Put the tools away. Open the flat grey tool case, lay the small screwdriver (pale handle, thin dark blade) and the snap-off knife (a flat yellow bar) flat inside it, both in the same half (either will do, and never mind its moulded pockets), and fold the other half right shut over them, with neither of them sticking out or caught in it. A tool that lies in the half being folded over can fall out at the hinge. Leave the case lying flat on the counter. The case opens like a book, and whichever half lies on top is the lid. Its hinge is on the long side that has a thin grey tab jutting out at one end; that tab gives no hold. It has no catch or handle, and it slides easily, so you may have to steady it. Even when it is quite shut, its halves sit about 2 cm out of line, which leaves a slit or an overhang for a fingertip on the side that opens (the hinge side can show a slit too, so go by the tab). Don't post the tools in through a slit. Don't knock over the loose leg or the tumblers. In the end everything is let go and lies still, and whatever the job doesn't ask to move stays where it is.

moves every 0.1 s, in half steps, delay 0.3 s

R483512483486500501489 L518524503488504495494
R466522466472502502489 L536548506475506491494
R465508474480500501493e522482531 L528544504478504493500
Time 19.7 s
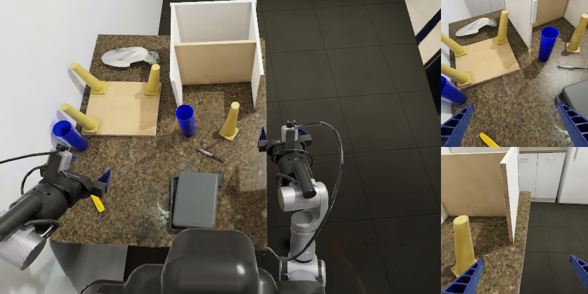C567 R547728369489530595599499512103e560746255 L413694324523558578595505468103e370666213

R465508474480498501487e530476534 L528544504480504493493
R462520464470500498488 L536554506473506489494
R465508474480500499494 L528544504477506491500
R467510476480500501488e514474537 L524542505480504493493
R462522464470500502488e517466545 L534554506473506491493
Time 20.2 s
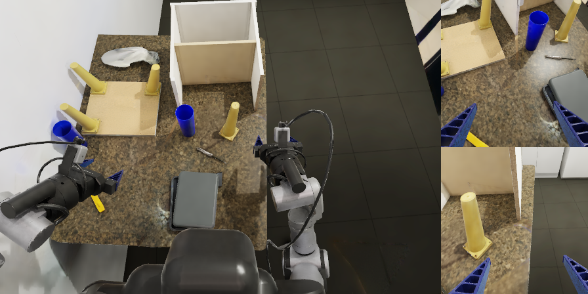C567 R541734362490550586599503510084e562742262 L421704325531569565593493463094e368662224

R471512476478498497494 L528544504478506493500
R468514474478500499488 L526544505480504493494
R462522464472502502488e581418550 L536554506473506489494
R475516475480500497494 L528544504477504491500
R477516475478498495488 L524542507480502493493
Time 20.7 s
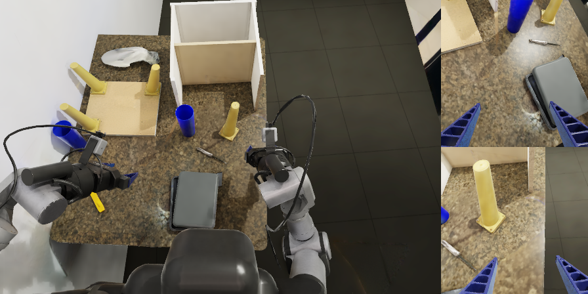C567 R532738354489568573599507509068e563735272 L430715326540578549590479461085e368659238

R462524464468500500488e527426545 L534552506475506491494
R479514477478500497494 L528542504480506493500
R477516477480500499488 L527542509480504493493
R464524464470502502488e494452532 L535552508473506489493
R472514473478502499493e498452528 L524544503478504493500
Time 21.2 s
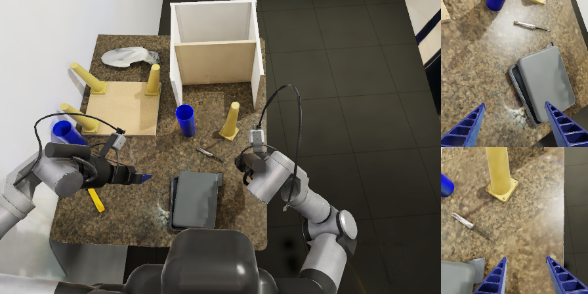C567 R523743345489583555599509506048e574718283 L439727327548583529585464462075e371659254

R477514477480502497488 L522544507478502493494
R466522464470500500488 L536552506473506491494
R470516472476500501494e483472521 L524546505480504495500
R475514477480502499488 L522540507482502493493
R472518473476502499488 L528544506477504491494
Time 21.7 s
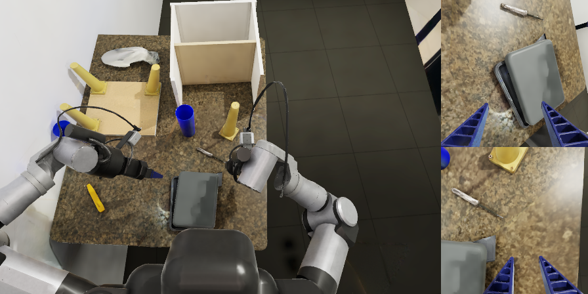C567 R515748337489593534599511503029e572710289 L448738328556582509580450466065e376663269

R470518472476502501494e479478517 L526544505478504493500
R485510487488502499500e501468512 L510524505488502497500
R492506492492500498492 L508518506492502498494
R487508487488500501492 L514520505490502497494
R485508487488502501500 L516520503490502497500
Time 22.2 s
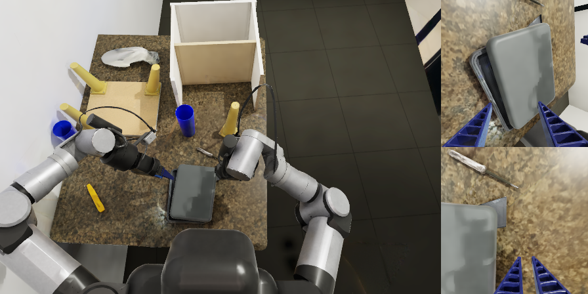C567 R507752330488598515599512500015e567705294 L455748329561579492575440473058e384671283

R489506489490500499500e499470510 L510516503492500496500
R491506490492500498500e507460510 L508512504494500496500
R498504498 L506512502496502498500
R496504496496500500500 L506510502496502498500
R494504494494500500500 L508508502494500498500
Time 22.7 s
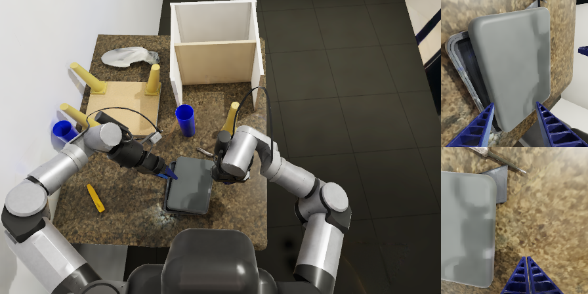C567 R504754326488599505599512498004e565701296 L458753330563576485573436477053e389675288

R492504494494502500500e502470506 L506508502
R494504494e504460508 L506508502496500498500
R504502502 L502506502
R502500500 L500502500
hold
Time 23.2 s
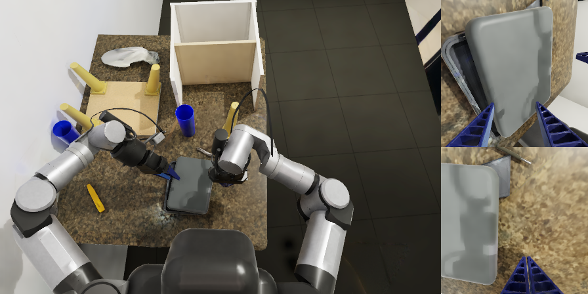C567 R502755324488599501599512497004e565696297 L460755330563575481572434479053e392678291

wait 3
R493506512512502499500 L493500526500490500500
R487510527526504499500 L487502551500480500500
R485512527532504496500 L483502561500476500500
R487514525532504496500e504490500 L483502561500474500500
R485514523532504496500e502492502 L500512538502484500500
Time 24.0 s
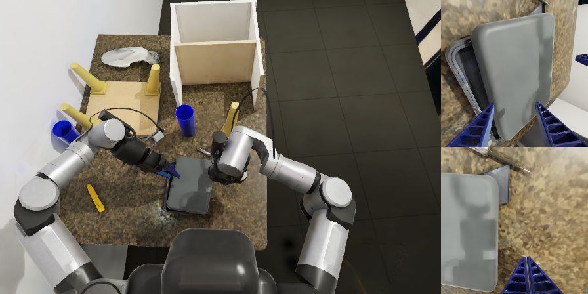C567 R502756327489599508599512496004e566694297 L459755334565574483572433483053e393680291

R487512527532504496500 L517522511
R485516521528502496500 L526528497
R485522515524502497500 L522528497
R486532505512500499500 L520528495
R490538497 L522528495
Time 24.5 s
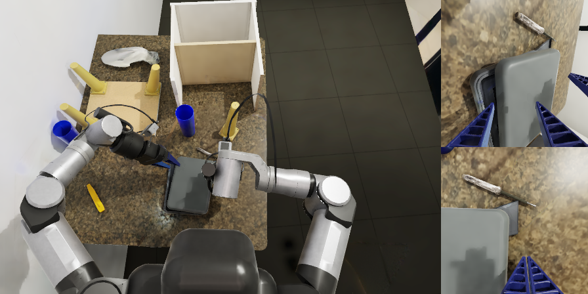C567 R499759335493592538599510493004e566694297 L459758343567574493574433492053e395682293

R496524498 L520516495498502494500
R500510498 L518502495497502488500
L516494499497498486500
L522490499497500486500
R508456498499498490520 L524458497497502476500
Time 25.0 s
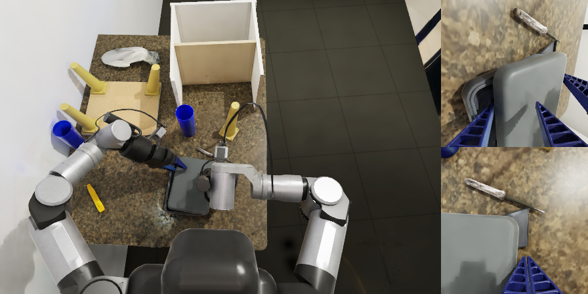C567 R496764337494589545599510494004e564696297 L464763342568572492572431492053e397686294

R518408497501496480520 L520428497496500468500
R506380494505494478532 L522420501499498478500
R497388476503496476522 L530422498500500492500
R472414460503496482511e435420512 L554420495
R455436448503496486500e428424506 L566426496
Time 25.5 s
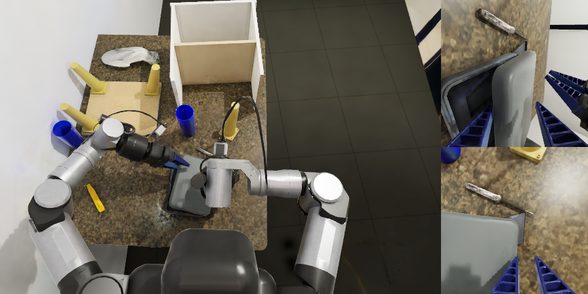C567 R499753335503590544600500495027e560690299 L469753341581558490558419495053e396688293

R455460446503496488500 L562448495
R455470450503498490500 L554464493
R464480458502498492500 L544478494
R462478458502498492500e443448487 L524488497
R459476454500500492500e437438479 L506498500
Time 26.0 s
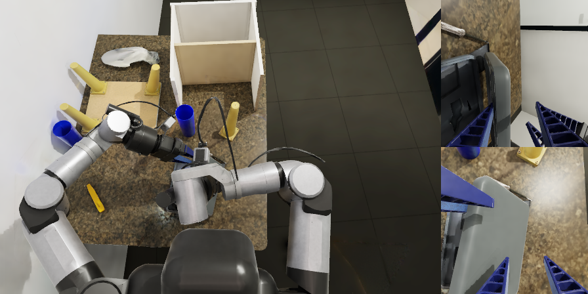C567 R491736323514588546599485498043e544674301 L482737340582556490556417495053e396681294

R462476464504498492500
R462480460502498492500
R459478452502498492500
R462478458502498494500e444454465
R486508493e479462479
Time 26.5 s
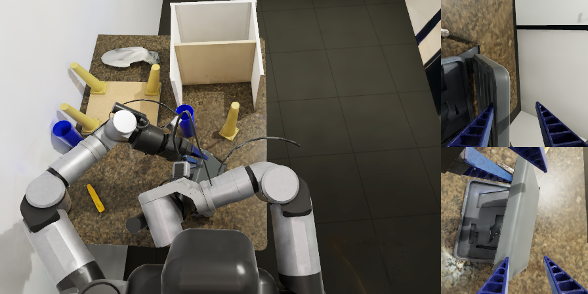C567 R481731311519587546598478499043e528665298 L486735340582556490556417494053e397680294

R507536526
R518550531
R518554527
R513532515e508502504 L476484505
R506510504e502486496 L451470511
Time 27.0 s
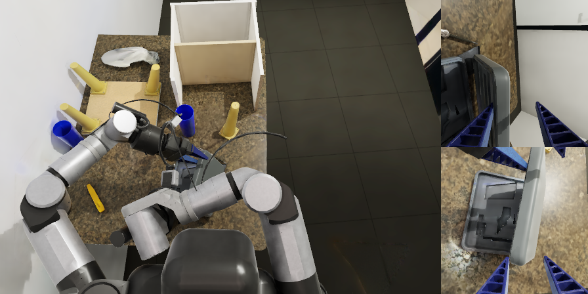C567 R476734308522585547597475500043e520660294 L486735340582556490556417494053e397679294

R502496502 L449468515
R520494499495504514493 L475486515494484504500
R540490498488508529494 L493502514489472511500
R546490495484510533494 L499516514487470515495
R541494490484508533500 L503522514485472515495
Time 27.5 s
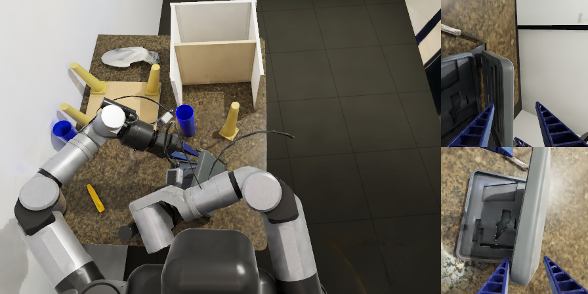C567 R478739311520586546597477500042e524661295 L478731342582557491557418497053e395677293

R540498492482504533500 L505524516485472513495
R540500492480504533500 L505524518487470513500
R542504492480504531500 L505526518487470515500
R542506492480502531500 L507524516485470515500
R542510494478500531500 L509526516485470515500
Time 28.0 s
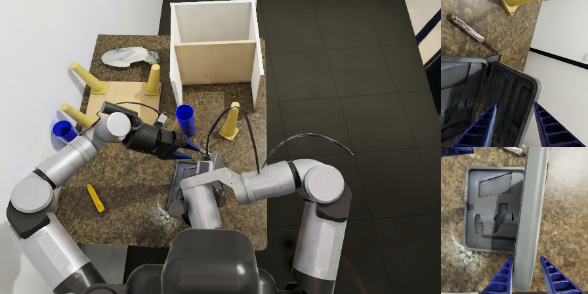C567 R488737310496595532600507494035e555663297 L479735347575566505563427525047e394672291

R542512494478498531500 L507526516487472515500
R540514496478496531489 L505526516485472515494
R538516496478494529489 L505524518485470515494
R522510503487500517487 L505524520487470515494
R508504506496504504492e510516493 L505524522487470515500
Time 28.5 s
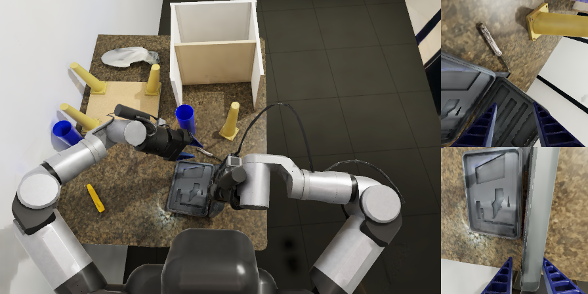C567 R499739308468594513594533492032e583671288 L481742351562577515561441553045e399666293

R500498502500500500495e500510502 L505526520487470515500
R500498500500500500495 L503524522487470515500
R500498502500500500495 L501522520487470515500
R500498500500500500505 L501520518485470515500
L503520514485470515494
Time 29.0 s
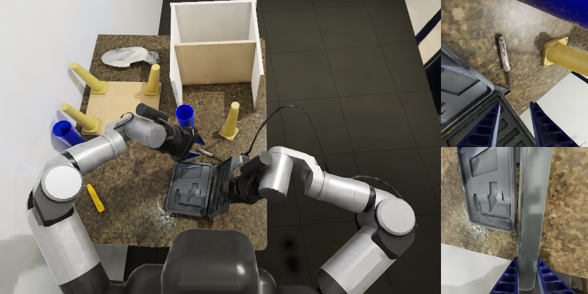C567 R502741308458591505590542490022e591676282 L483749356546587519549457576038e411661297

L501520516487470515494
L501524512491482511500e529522512
L499526510496494504500e507530512
L502526504
L502520504498498500500
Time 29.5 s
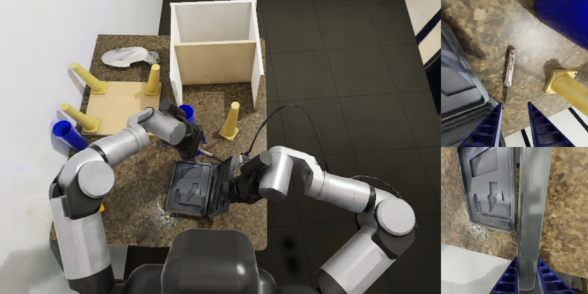C567 R502740308458591505590542490022e591676282 L483755360530594517531473591033e425660300

L502516504
L502514502498498500500
L502512502
L502512502500498500500
L502512500
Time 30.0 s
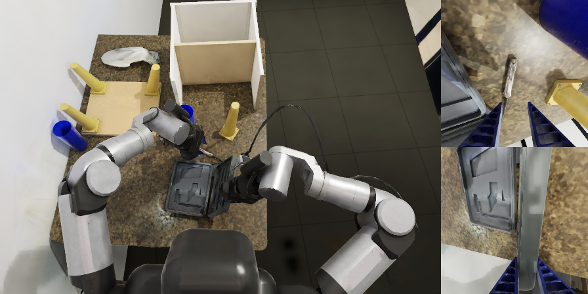C567 R502740308458591505590542490022e591676282 L483760361528595517529475592033e427665302

L502512500498498500500
L502508500
L502504498
hold
hold
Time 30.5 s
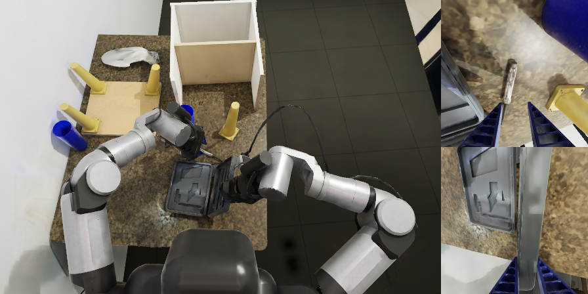C567 R502740308458591505590542490022e591676282 L484763362527595517528476593033e426669303

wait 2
L506522498496498496500
L512542495492498494500
L508540496492498494492
L510522497496498494492
L504512500498500500487
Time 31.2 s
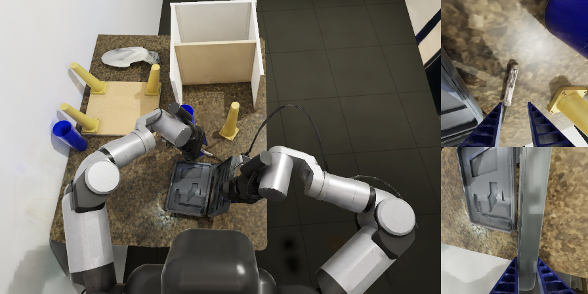C567 R502740308458591505590542490022e591676282 L484766362527595516528477593033e425673303

L502508500498500500491
L502504500498500500478
L502502500498500502482
L500500502498500502489
L502500500498502502489
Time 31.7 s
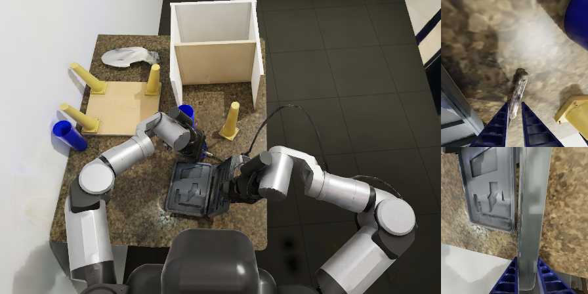C567 R502740308458591505590542490022e591676282 L485771361530594514526477594014e422684304

L502500502498500502489
L494466500
L488432499
L476410505502504498490
L466412500500510498490
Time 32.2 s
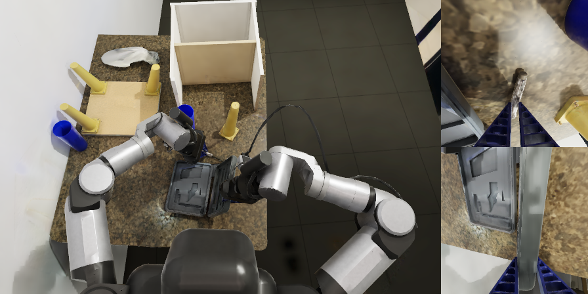C567 R502740308458591505590542490022e591676282 L485770361529595514526478594011e421683304

L457428488500518500490
L459442478502526500490
L470472472500534500490
L488488473500536500490
L496502468500536500490
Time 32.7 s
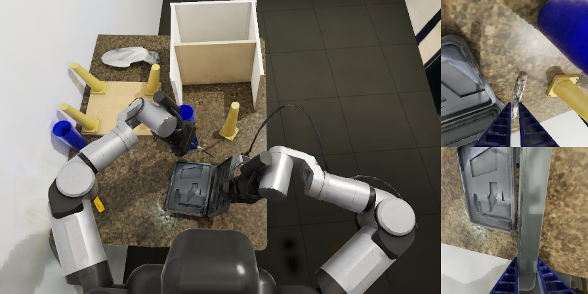C567 R502740308458591505590542490022e591676282 L476751359531595510536479591011e415674302

L496506464500536500490
L498508460498536500490
L500510460498536500490
L502512462498536500490
L506514460498536498490
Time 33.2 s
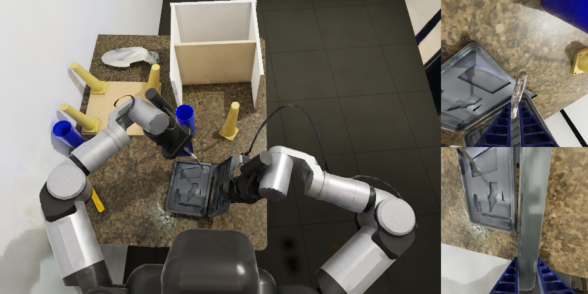C567 R502740308458591505590542490022e591676282 L473749351532595500565478573011e411674300

L508514462500536498490
L510516461500536500490
L514518463500538500490
L514520465500538500490
L514522465498536502490
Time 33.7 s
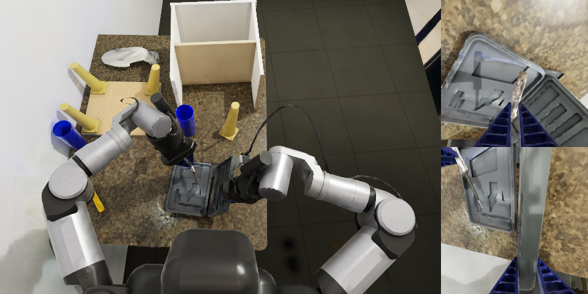C567 R502740308458591505590542490022e591676282 L474752341531595489586478547011e412676301

L514522467500536502490
L511526473500532500490
L507528476498528502490
L503520486498516502490
L500518494
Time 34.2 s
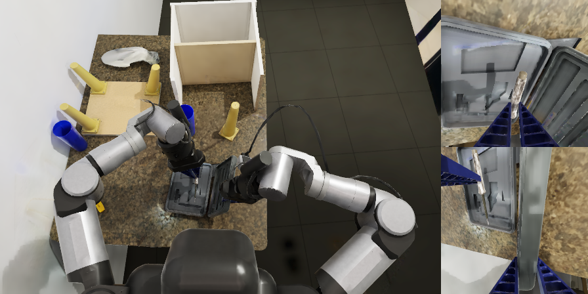C567 R502740308458591505590542490022e591676282 L478757332525594479596478515011e417679303

L496522498
L498522498
L500518498
L498516500
L498514500
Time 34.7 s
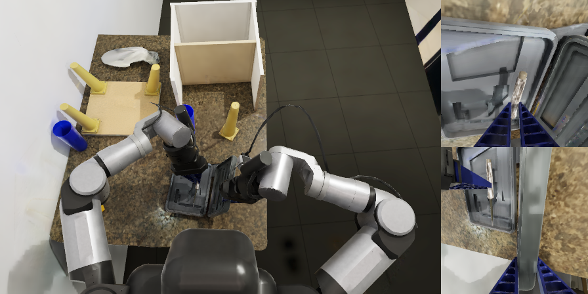C567 R502740308458591505590542490022e591676282 L479762329523594476597478505011e419682303

L498514500e504496500
L498514500
L498510502
L500504502
hold
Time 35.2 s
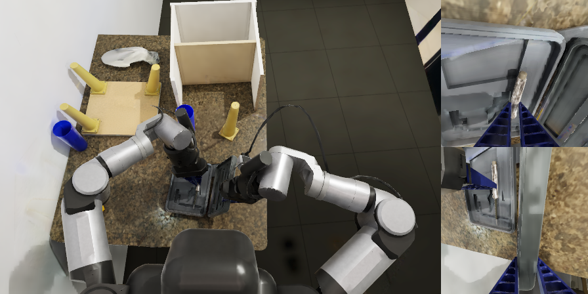C567 R502740308458591505590542490022e591676282 L479766328523594476597478505011e420683303

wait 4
L500500500502500500514
L500500500502500500511
L500500500500502500508
hold
hold
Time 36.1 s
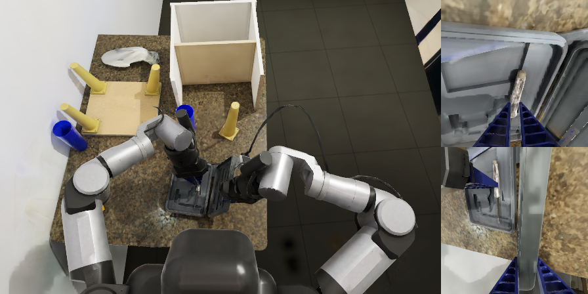C567 R502740308458591505590542490022e591676282 L479767329522595476597478505017e420683303

hold
L488456497500498502500
L476414497
L458436498504494502505
L442478493504488504505
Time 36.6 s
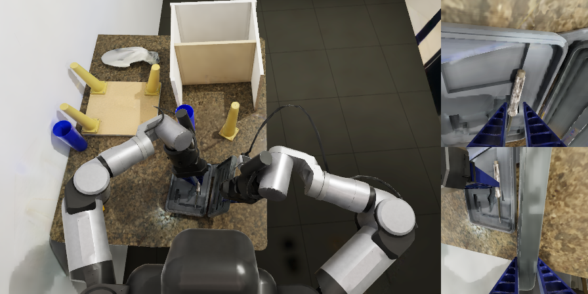C567 R502740308458591505590542490022e591676282 L478765328522595476598479505021e419682303

L429500490504488508500
L454502493502492506500
L453504491502492504500
L439504491502490504500
L425504492502488506500
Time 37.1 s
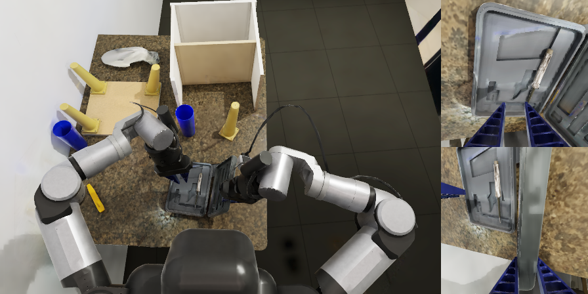C567 R502740308458591505590542490022e591676282 L465755327520596481598483513025e407673299

L454504493502492504500
L454504493502492504507
L439504491502490506507
L425504492502488508500
L454504493502494504500
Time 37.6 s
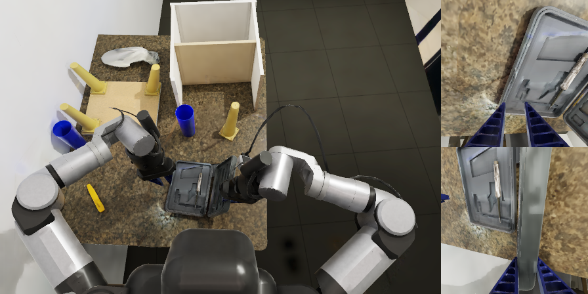C567 R502740308458591505590542490022e591676282 L452756326517597485597486521027e396671293

L454504493502492504500
L439504491502490506500
L425504492502486506500
L454504493502492504500
L454504493502492504507
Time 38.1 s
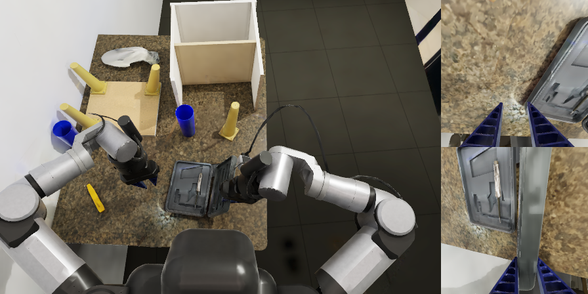C567 R502740308458591505590542490022e591676282 L437756324514598489595490529032e388669286

L441504491502490504507
L423504492502486506500
L454504493502492504500
L454504493502492506500
L439504491502490506500
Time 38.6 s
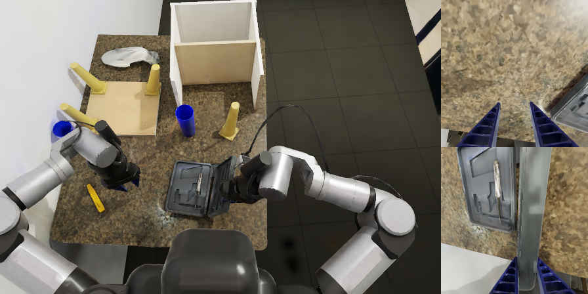C567 R502740308458591505590542490022e591676282 L419756322510599493592494539038e380667277

L425504490502488506500
L452504495502492504500
L452504495502492504507
L440502493504490506507
L431504492502486508500
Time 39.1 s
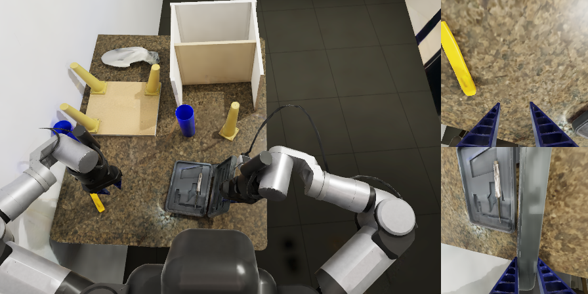C567 R503740308458591505590542490022e591676282 L406757321506600495589497546038e376666270

L452504495502490504500
L464514496502494502500
L470520496
L476522495500496502500
L480518499
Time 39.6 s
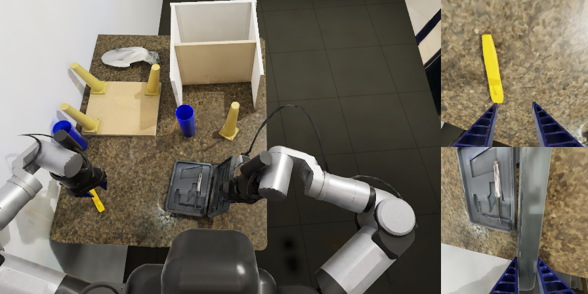C567 R503740308458591505590542490022e591676282 L393758319503600499584498554044e373665264

L484514499
L486512499500498502500
L490512499
L490510499
L490510499500498502500
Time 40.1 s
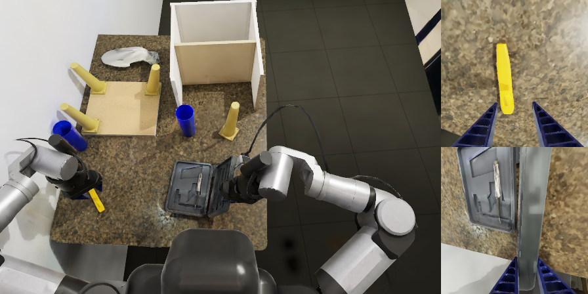C567 R503740308458591505590542490022e591676282 L389762319502600499583499555044e372666263

L490510499
L492508496
L496504498
hold
hold
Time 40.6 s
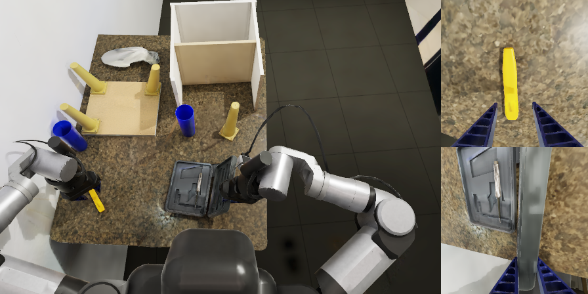C567 R503740308458591505590542490022e591676282 L387764318500600499583500556044e372666263

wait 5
L498520498
L498540498
L500538494498500500494
L500526496500500500494
L500512500500500500466
L500504498500500500469
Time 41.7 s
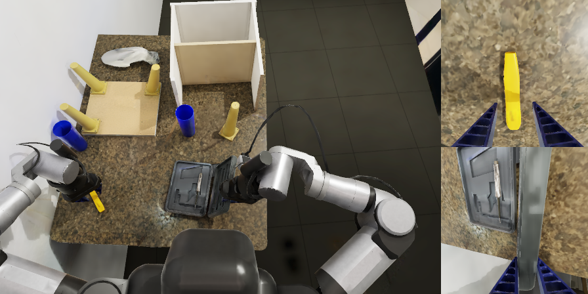C567 R503740308458591505590542490022e591676282 L386769318500600499583500556043e372667264

L502500500500500500482
L502500498500500500489
L500500498500500500489
L500500500500500500489
L502468500
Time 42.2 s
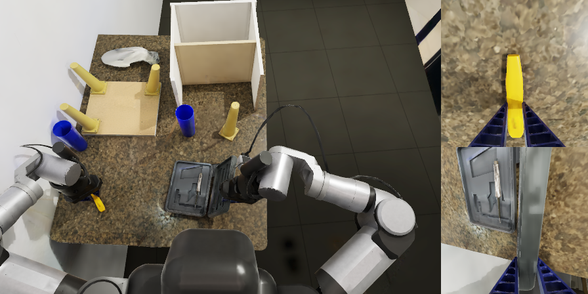C567 R503740308458591505590542490022e591676282 L386771318500600500583500556020e372668265

L504434500
L533436510502506498490
L559456513502514498490
L557472509500516500490
L559484511502516500490
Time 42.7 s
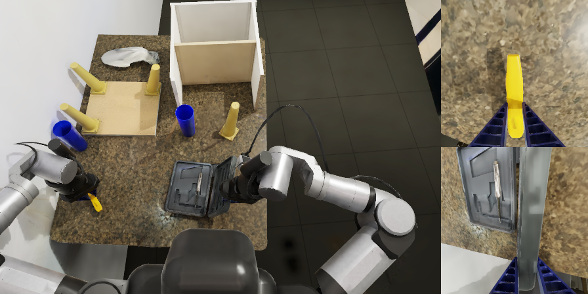C567 R503740308458591505590542490022e591676282 L386764317500600499583501556020e372666263

L569492510502518500490
L577494510500520500490
L544494508500512500490
L542494508502512500490
L559496509502516500490
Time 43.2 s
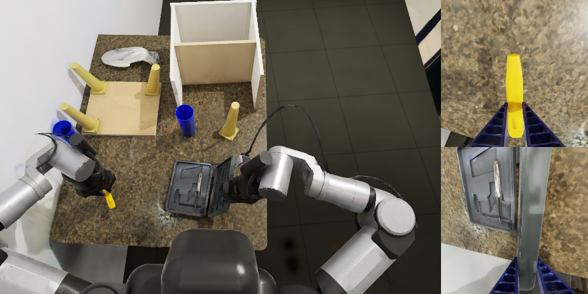C567 R503740308458591505590542490022e591676282 L404759319500600499590500543020e375665268

L579494510500522500490
L544494506500512500490
L544494508502512500490
L561494509502516500490
L577494510500520498490
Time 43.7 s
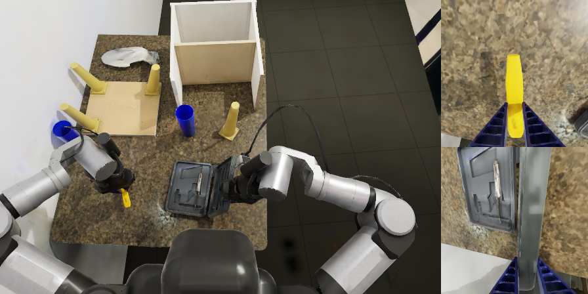C567 R503740308458591505590542490022e591676282 L416759321500600499595501532020e379666275

L542494508500512500490
L544494508502510500490
L561494509502516500490
L577494510502520500490
L542494508502512500490
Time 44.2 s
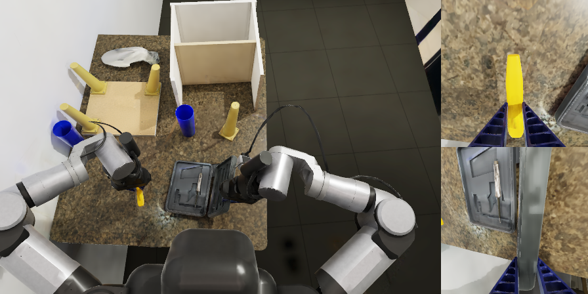C567 R503740308458591505590542490022e591676282 L429758322500600499598500521020e385667282

L543494510500512500490
L559494511500514500490
L577492510502518498490
L542494508502510500490
L544494508500512500490
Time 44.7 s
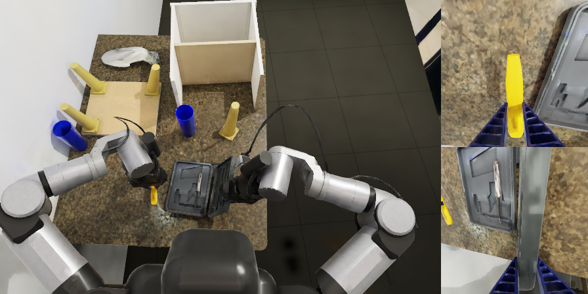C567 R503740308458591505590542490022e591676282 L443758323500600499600501507020e393668290

L561494509500516500490
L577492510502518498490
L544494508502510500490
L536506506500510500490
L538516506500510500490
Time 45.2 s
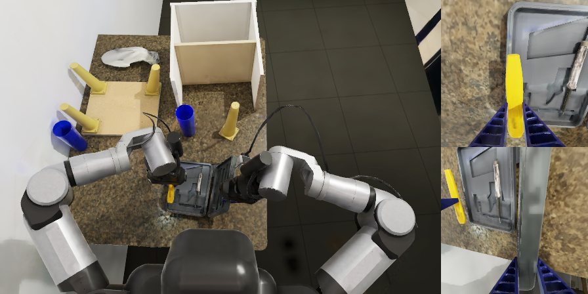C567 R503740308458591505590542490022e591676282 L458758325500600499600500494019e404669297

L540520504500510500490
L524514505500506500490
L510518503
L502522502
L500522498
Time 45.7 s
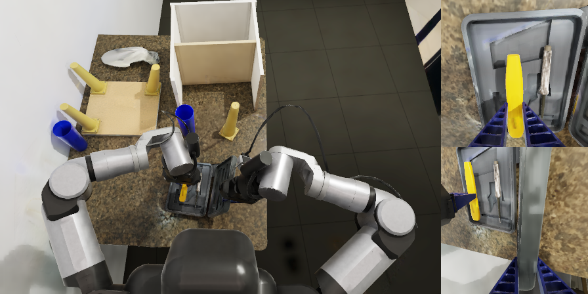C567 R503740308458591505590542490022e591676282 L468760326500600499599500485019e413671301

L500518500
L500514500
L502512500
L502512502
L500512502
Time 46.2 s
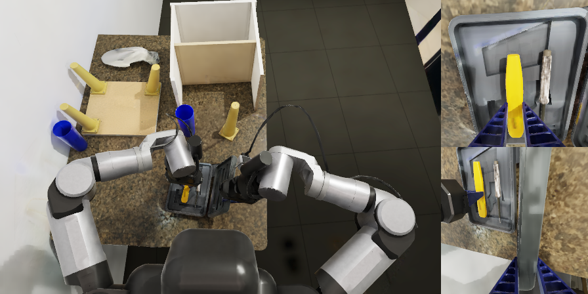C567 R503740308458591505590542490022e591676282 L469765326500600499599500484019e415673302

L500512500
L500508500
hold
hold
hold
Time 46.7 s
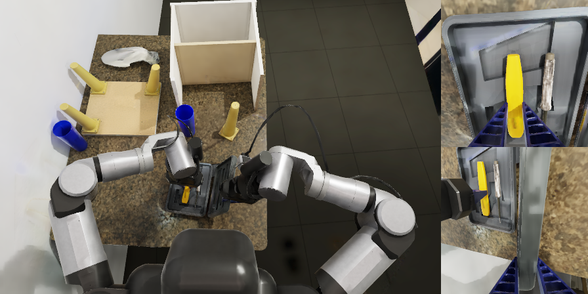C567 R503740308458591505590542490022e591676282 L469768326500600499599500484019e415675302

L500500502500500500514
L500500500500500500511
L500500500500500500507
hold
hold
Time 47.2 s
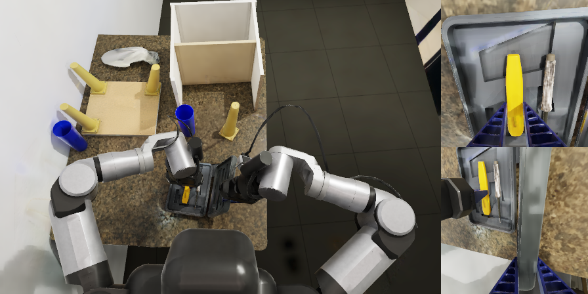C567 R503740308458591505590542490022e591676282 L469768327500600499599500484026e415675302

hold
L502470502
L502440504
L505420510
L504452506
R488496503497500490500 L507468510501500482500
R478492505495500478500 L507468510498502466500
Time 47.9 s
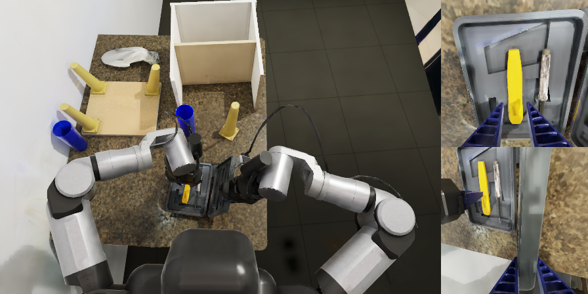C567 R503740308458591505590542490022e590676283 L469761327499600498599500484030e414672301

R470486510497498474500 L505462516498500462506
R473486512497500474500 L509464516496500462506
R472488510497500474500 L509462520496500462507
R474488509496500472500 L507462522496498462500
R472492506509510475514 L507462522498498462506
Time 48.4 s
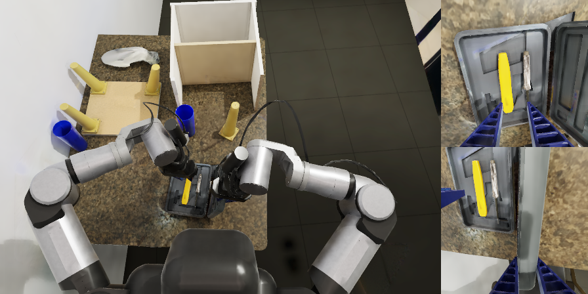C567 R498739308473596501596527489022e579674291 L471751329522598497596478483033e404671297

R472494502521518479505 L507464524498498462500e471504482
R472500498527506476500 L507462522496498462505e477502485
R470502502527496474500 L501466524496498464500
R468502506527494474500 L503466524498500464505
R468502510529494474500 L503464524496500464500
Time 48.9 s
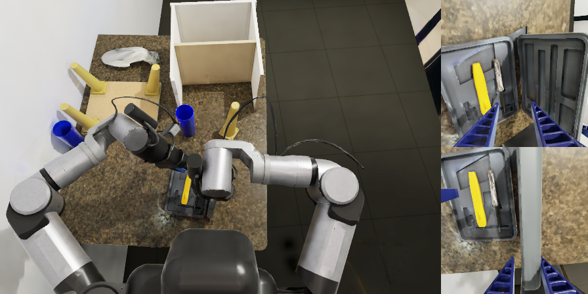C567 R491737309495599509598507482029e559667298 L474741333554584493582445483042e394674292

R470504510525490475506 L503464520496498466506e496510498
R474506507519490479506 L505470518496498470500e500502500
R478506509515492483500 L499480516499498478500
R482506507511492485500 L500488508499500490500
R488504507507494488500 L500496502
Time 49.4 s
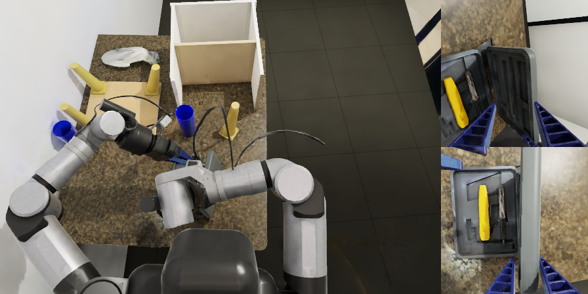C567 R483738310515593532599488488030e536661298 L475732338578562490560421485050e391679290

R490502507505496490500 L502494502
R490502507506496492500 L502494502e504484502
R492504506508496494500 L502494500e504482502
R492504506508496492500
R492502504506496492500
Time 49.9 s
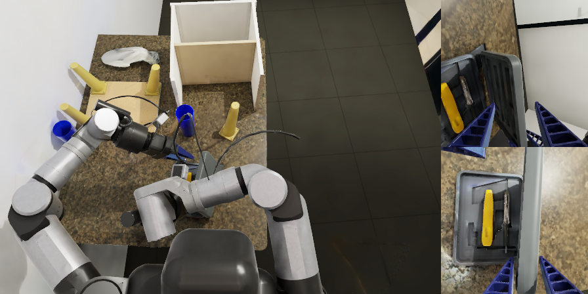C567 R479740311523589540597478493032e524661296 L475731340582556490554417486051e392680291

R496500504
R500498504
R502500504
hold
hold
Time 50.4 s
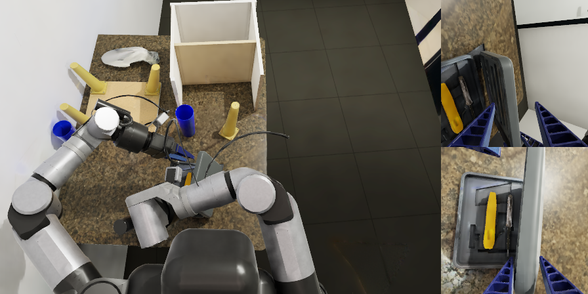C567 R477740312526586544596474495032e519662294 L475730340582556490555418486051e392678291

hold
hold
L520512497
L540524492
L551530485
L549532485
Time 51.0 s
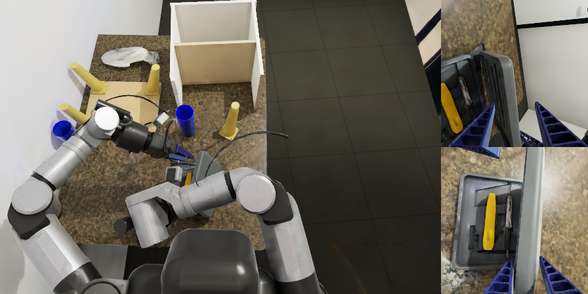C567 R477740312526586545596473495032e519662294 L476730340582556491555417485051e392678291

R491474486500500500509 L529520488
R484448473500500500509 L508510494
R481450475500500502505 L498504500
R485454481 L484508503
R487448479 L472510506498498500500
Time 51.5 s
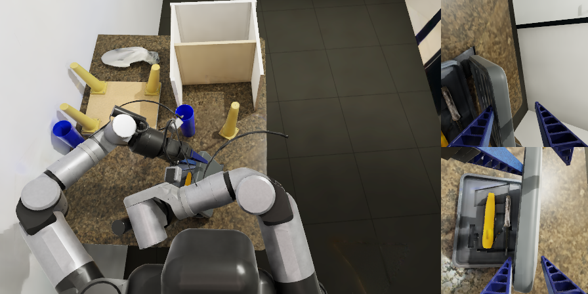C567 R476737310527585545596473495038e518660293 L486735338582556490554417485051e395680293

R485446481 L456526508
R485450483 L449540511496496500500
R491472488e494490492 L466530508496496500500e496514498
R494482492 L478518505
R496492494 L474536505496498500500
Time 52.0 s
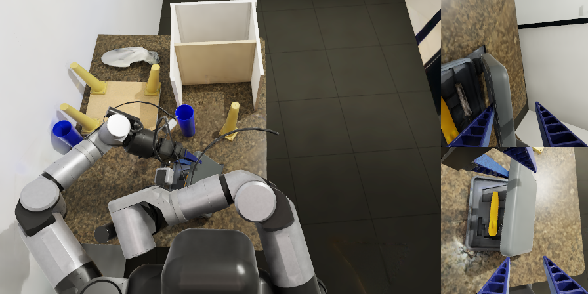C567 R473724305527585545596473494041e516654290 L479739339582556491555417486051e394682292

R498496496 L466558508494496500500
L472554504494496500500
L478556503494496500500
L482566503494496500500
L488546501
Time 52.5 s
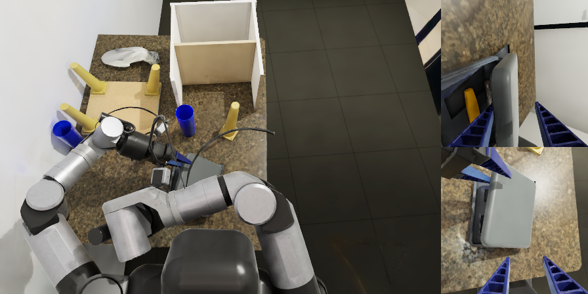C567 R472721304526585545596473494041e515652288 L472749341583556491555417490051e394687292

L486518501
L480504501
L472496502
L470484504
L466468506
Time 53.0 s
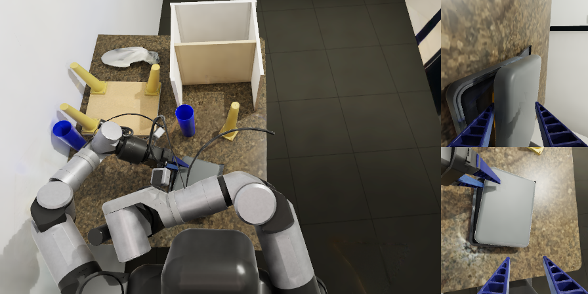C567 R472721304526586545596473495041e515652288 L468758342582556492556417493051e395692293

L468460504
L478468505
L486472503
L490472503
L490474503
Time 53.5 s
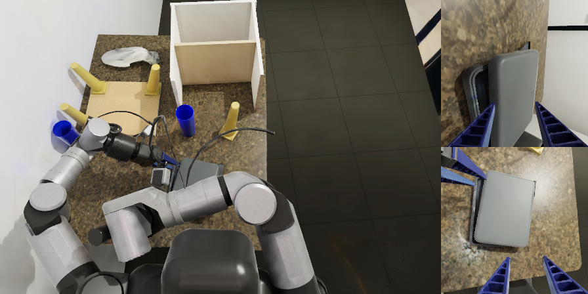C567 R472721304526586545596474495041e515652288 L460753342582556491556417493051e393690291

L492480500
L494482500
L496484502
L496486500
L494486500
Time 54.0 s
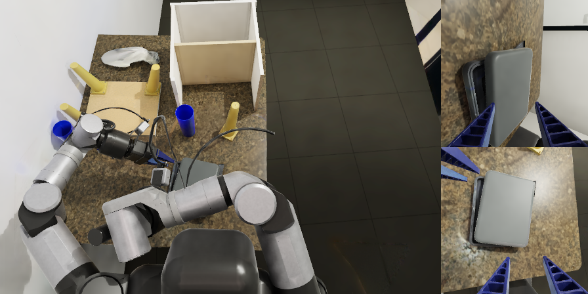C567 R472721304526586545596474495041e515652288 L457748342582556492556417493051e391687290

L496486500
L498488500
L500492500
L500494500
L500496500
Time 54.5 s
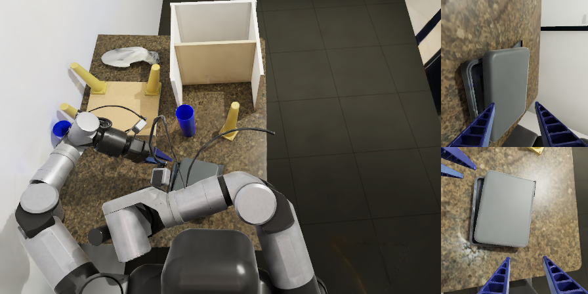C567 R472720304526586545596474495041e515652288 L455745343582556492556417493051e391686290

hold
hold
hold
hold
hold
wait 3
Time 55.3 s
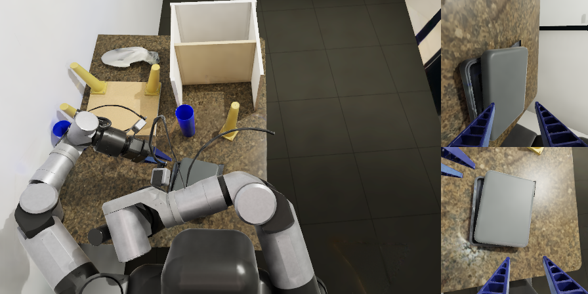C567 R472720304526586545596474495041e515652288 L455744343583556491555417493051e391686290

hold
hold
hold
hold
hold
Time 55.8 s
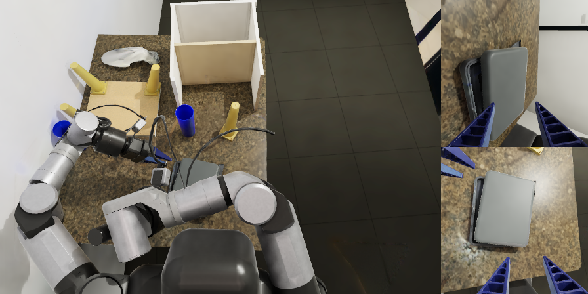C567 R472720304526586545596474495041e515652288 L455744343583556491555417493051e391686290

hold
hold
hold
hold
hold
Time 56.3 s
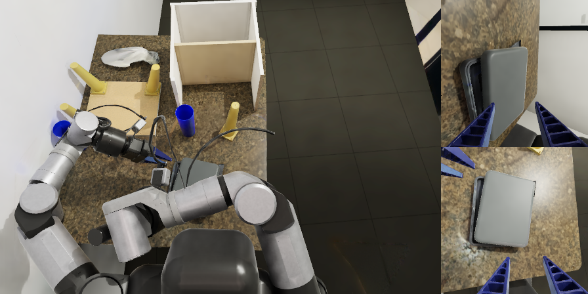C567 R472720304526586545596474495041e515652288 L455744343583556491555417493051e391686290

done
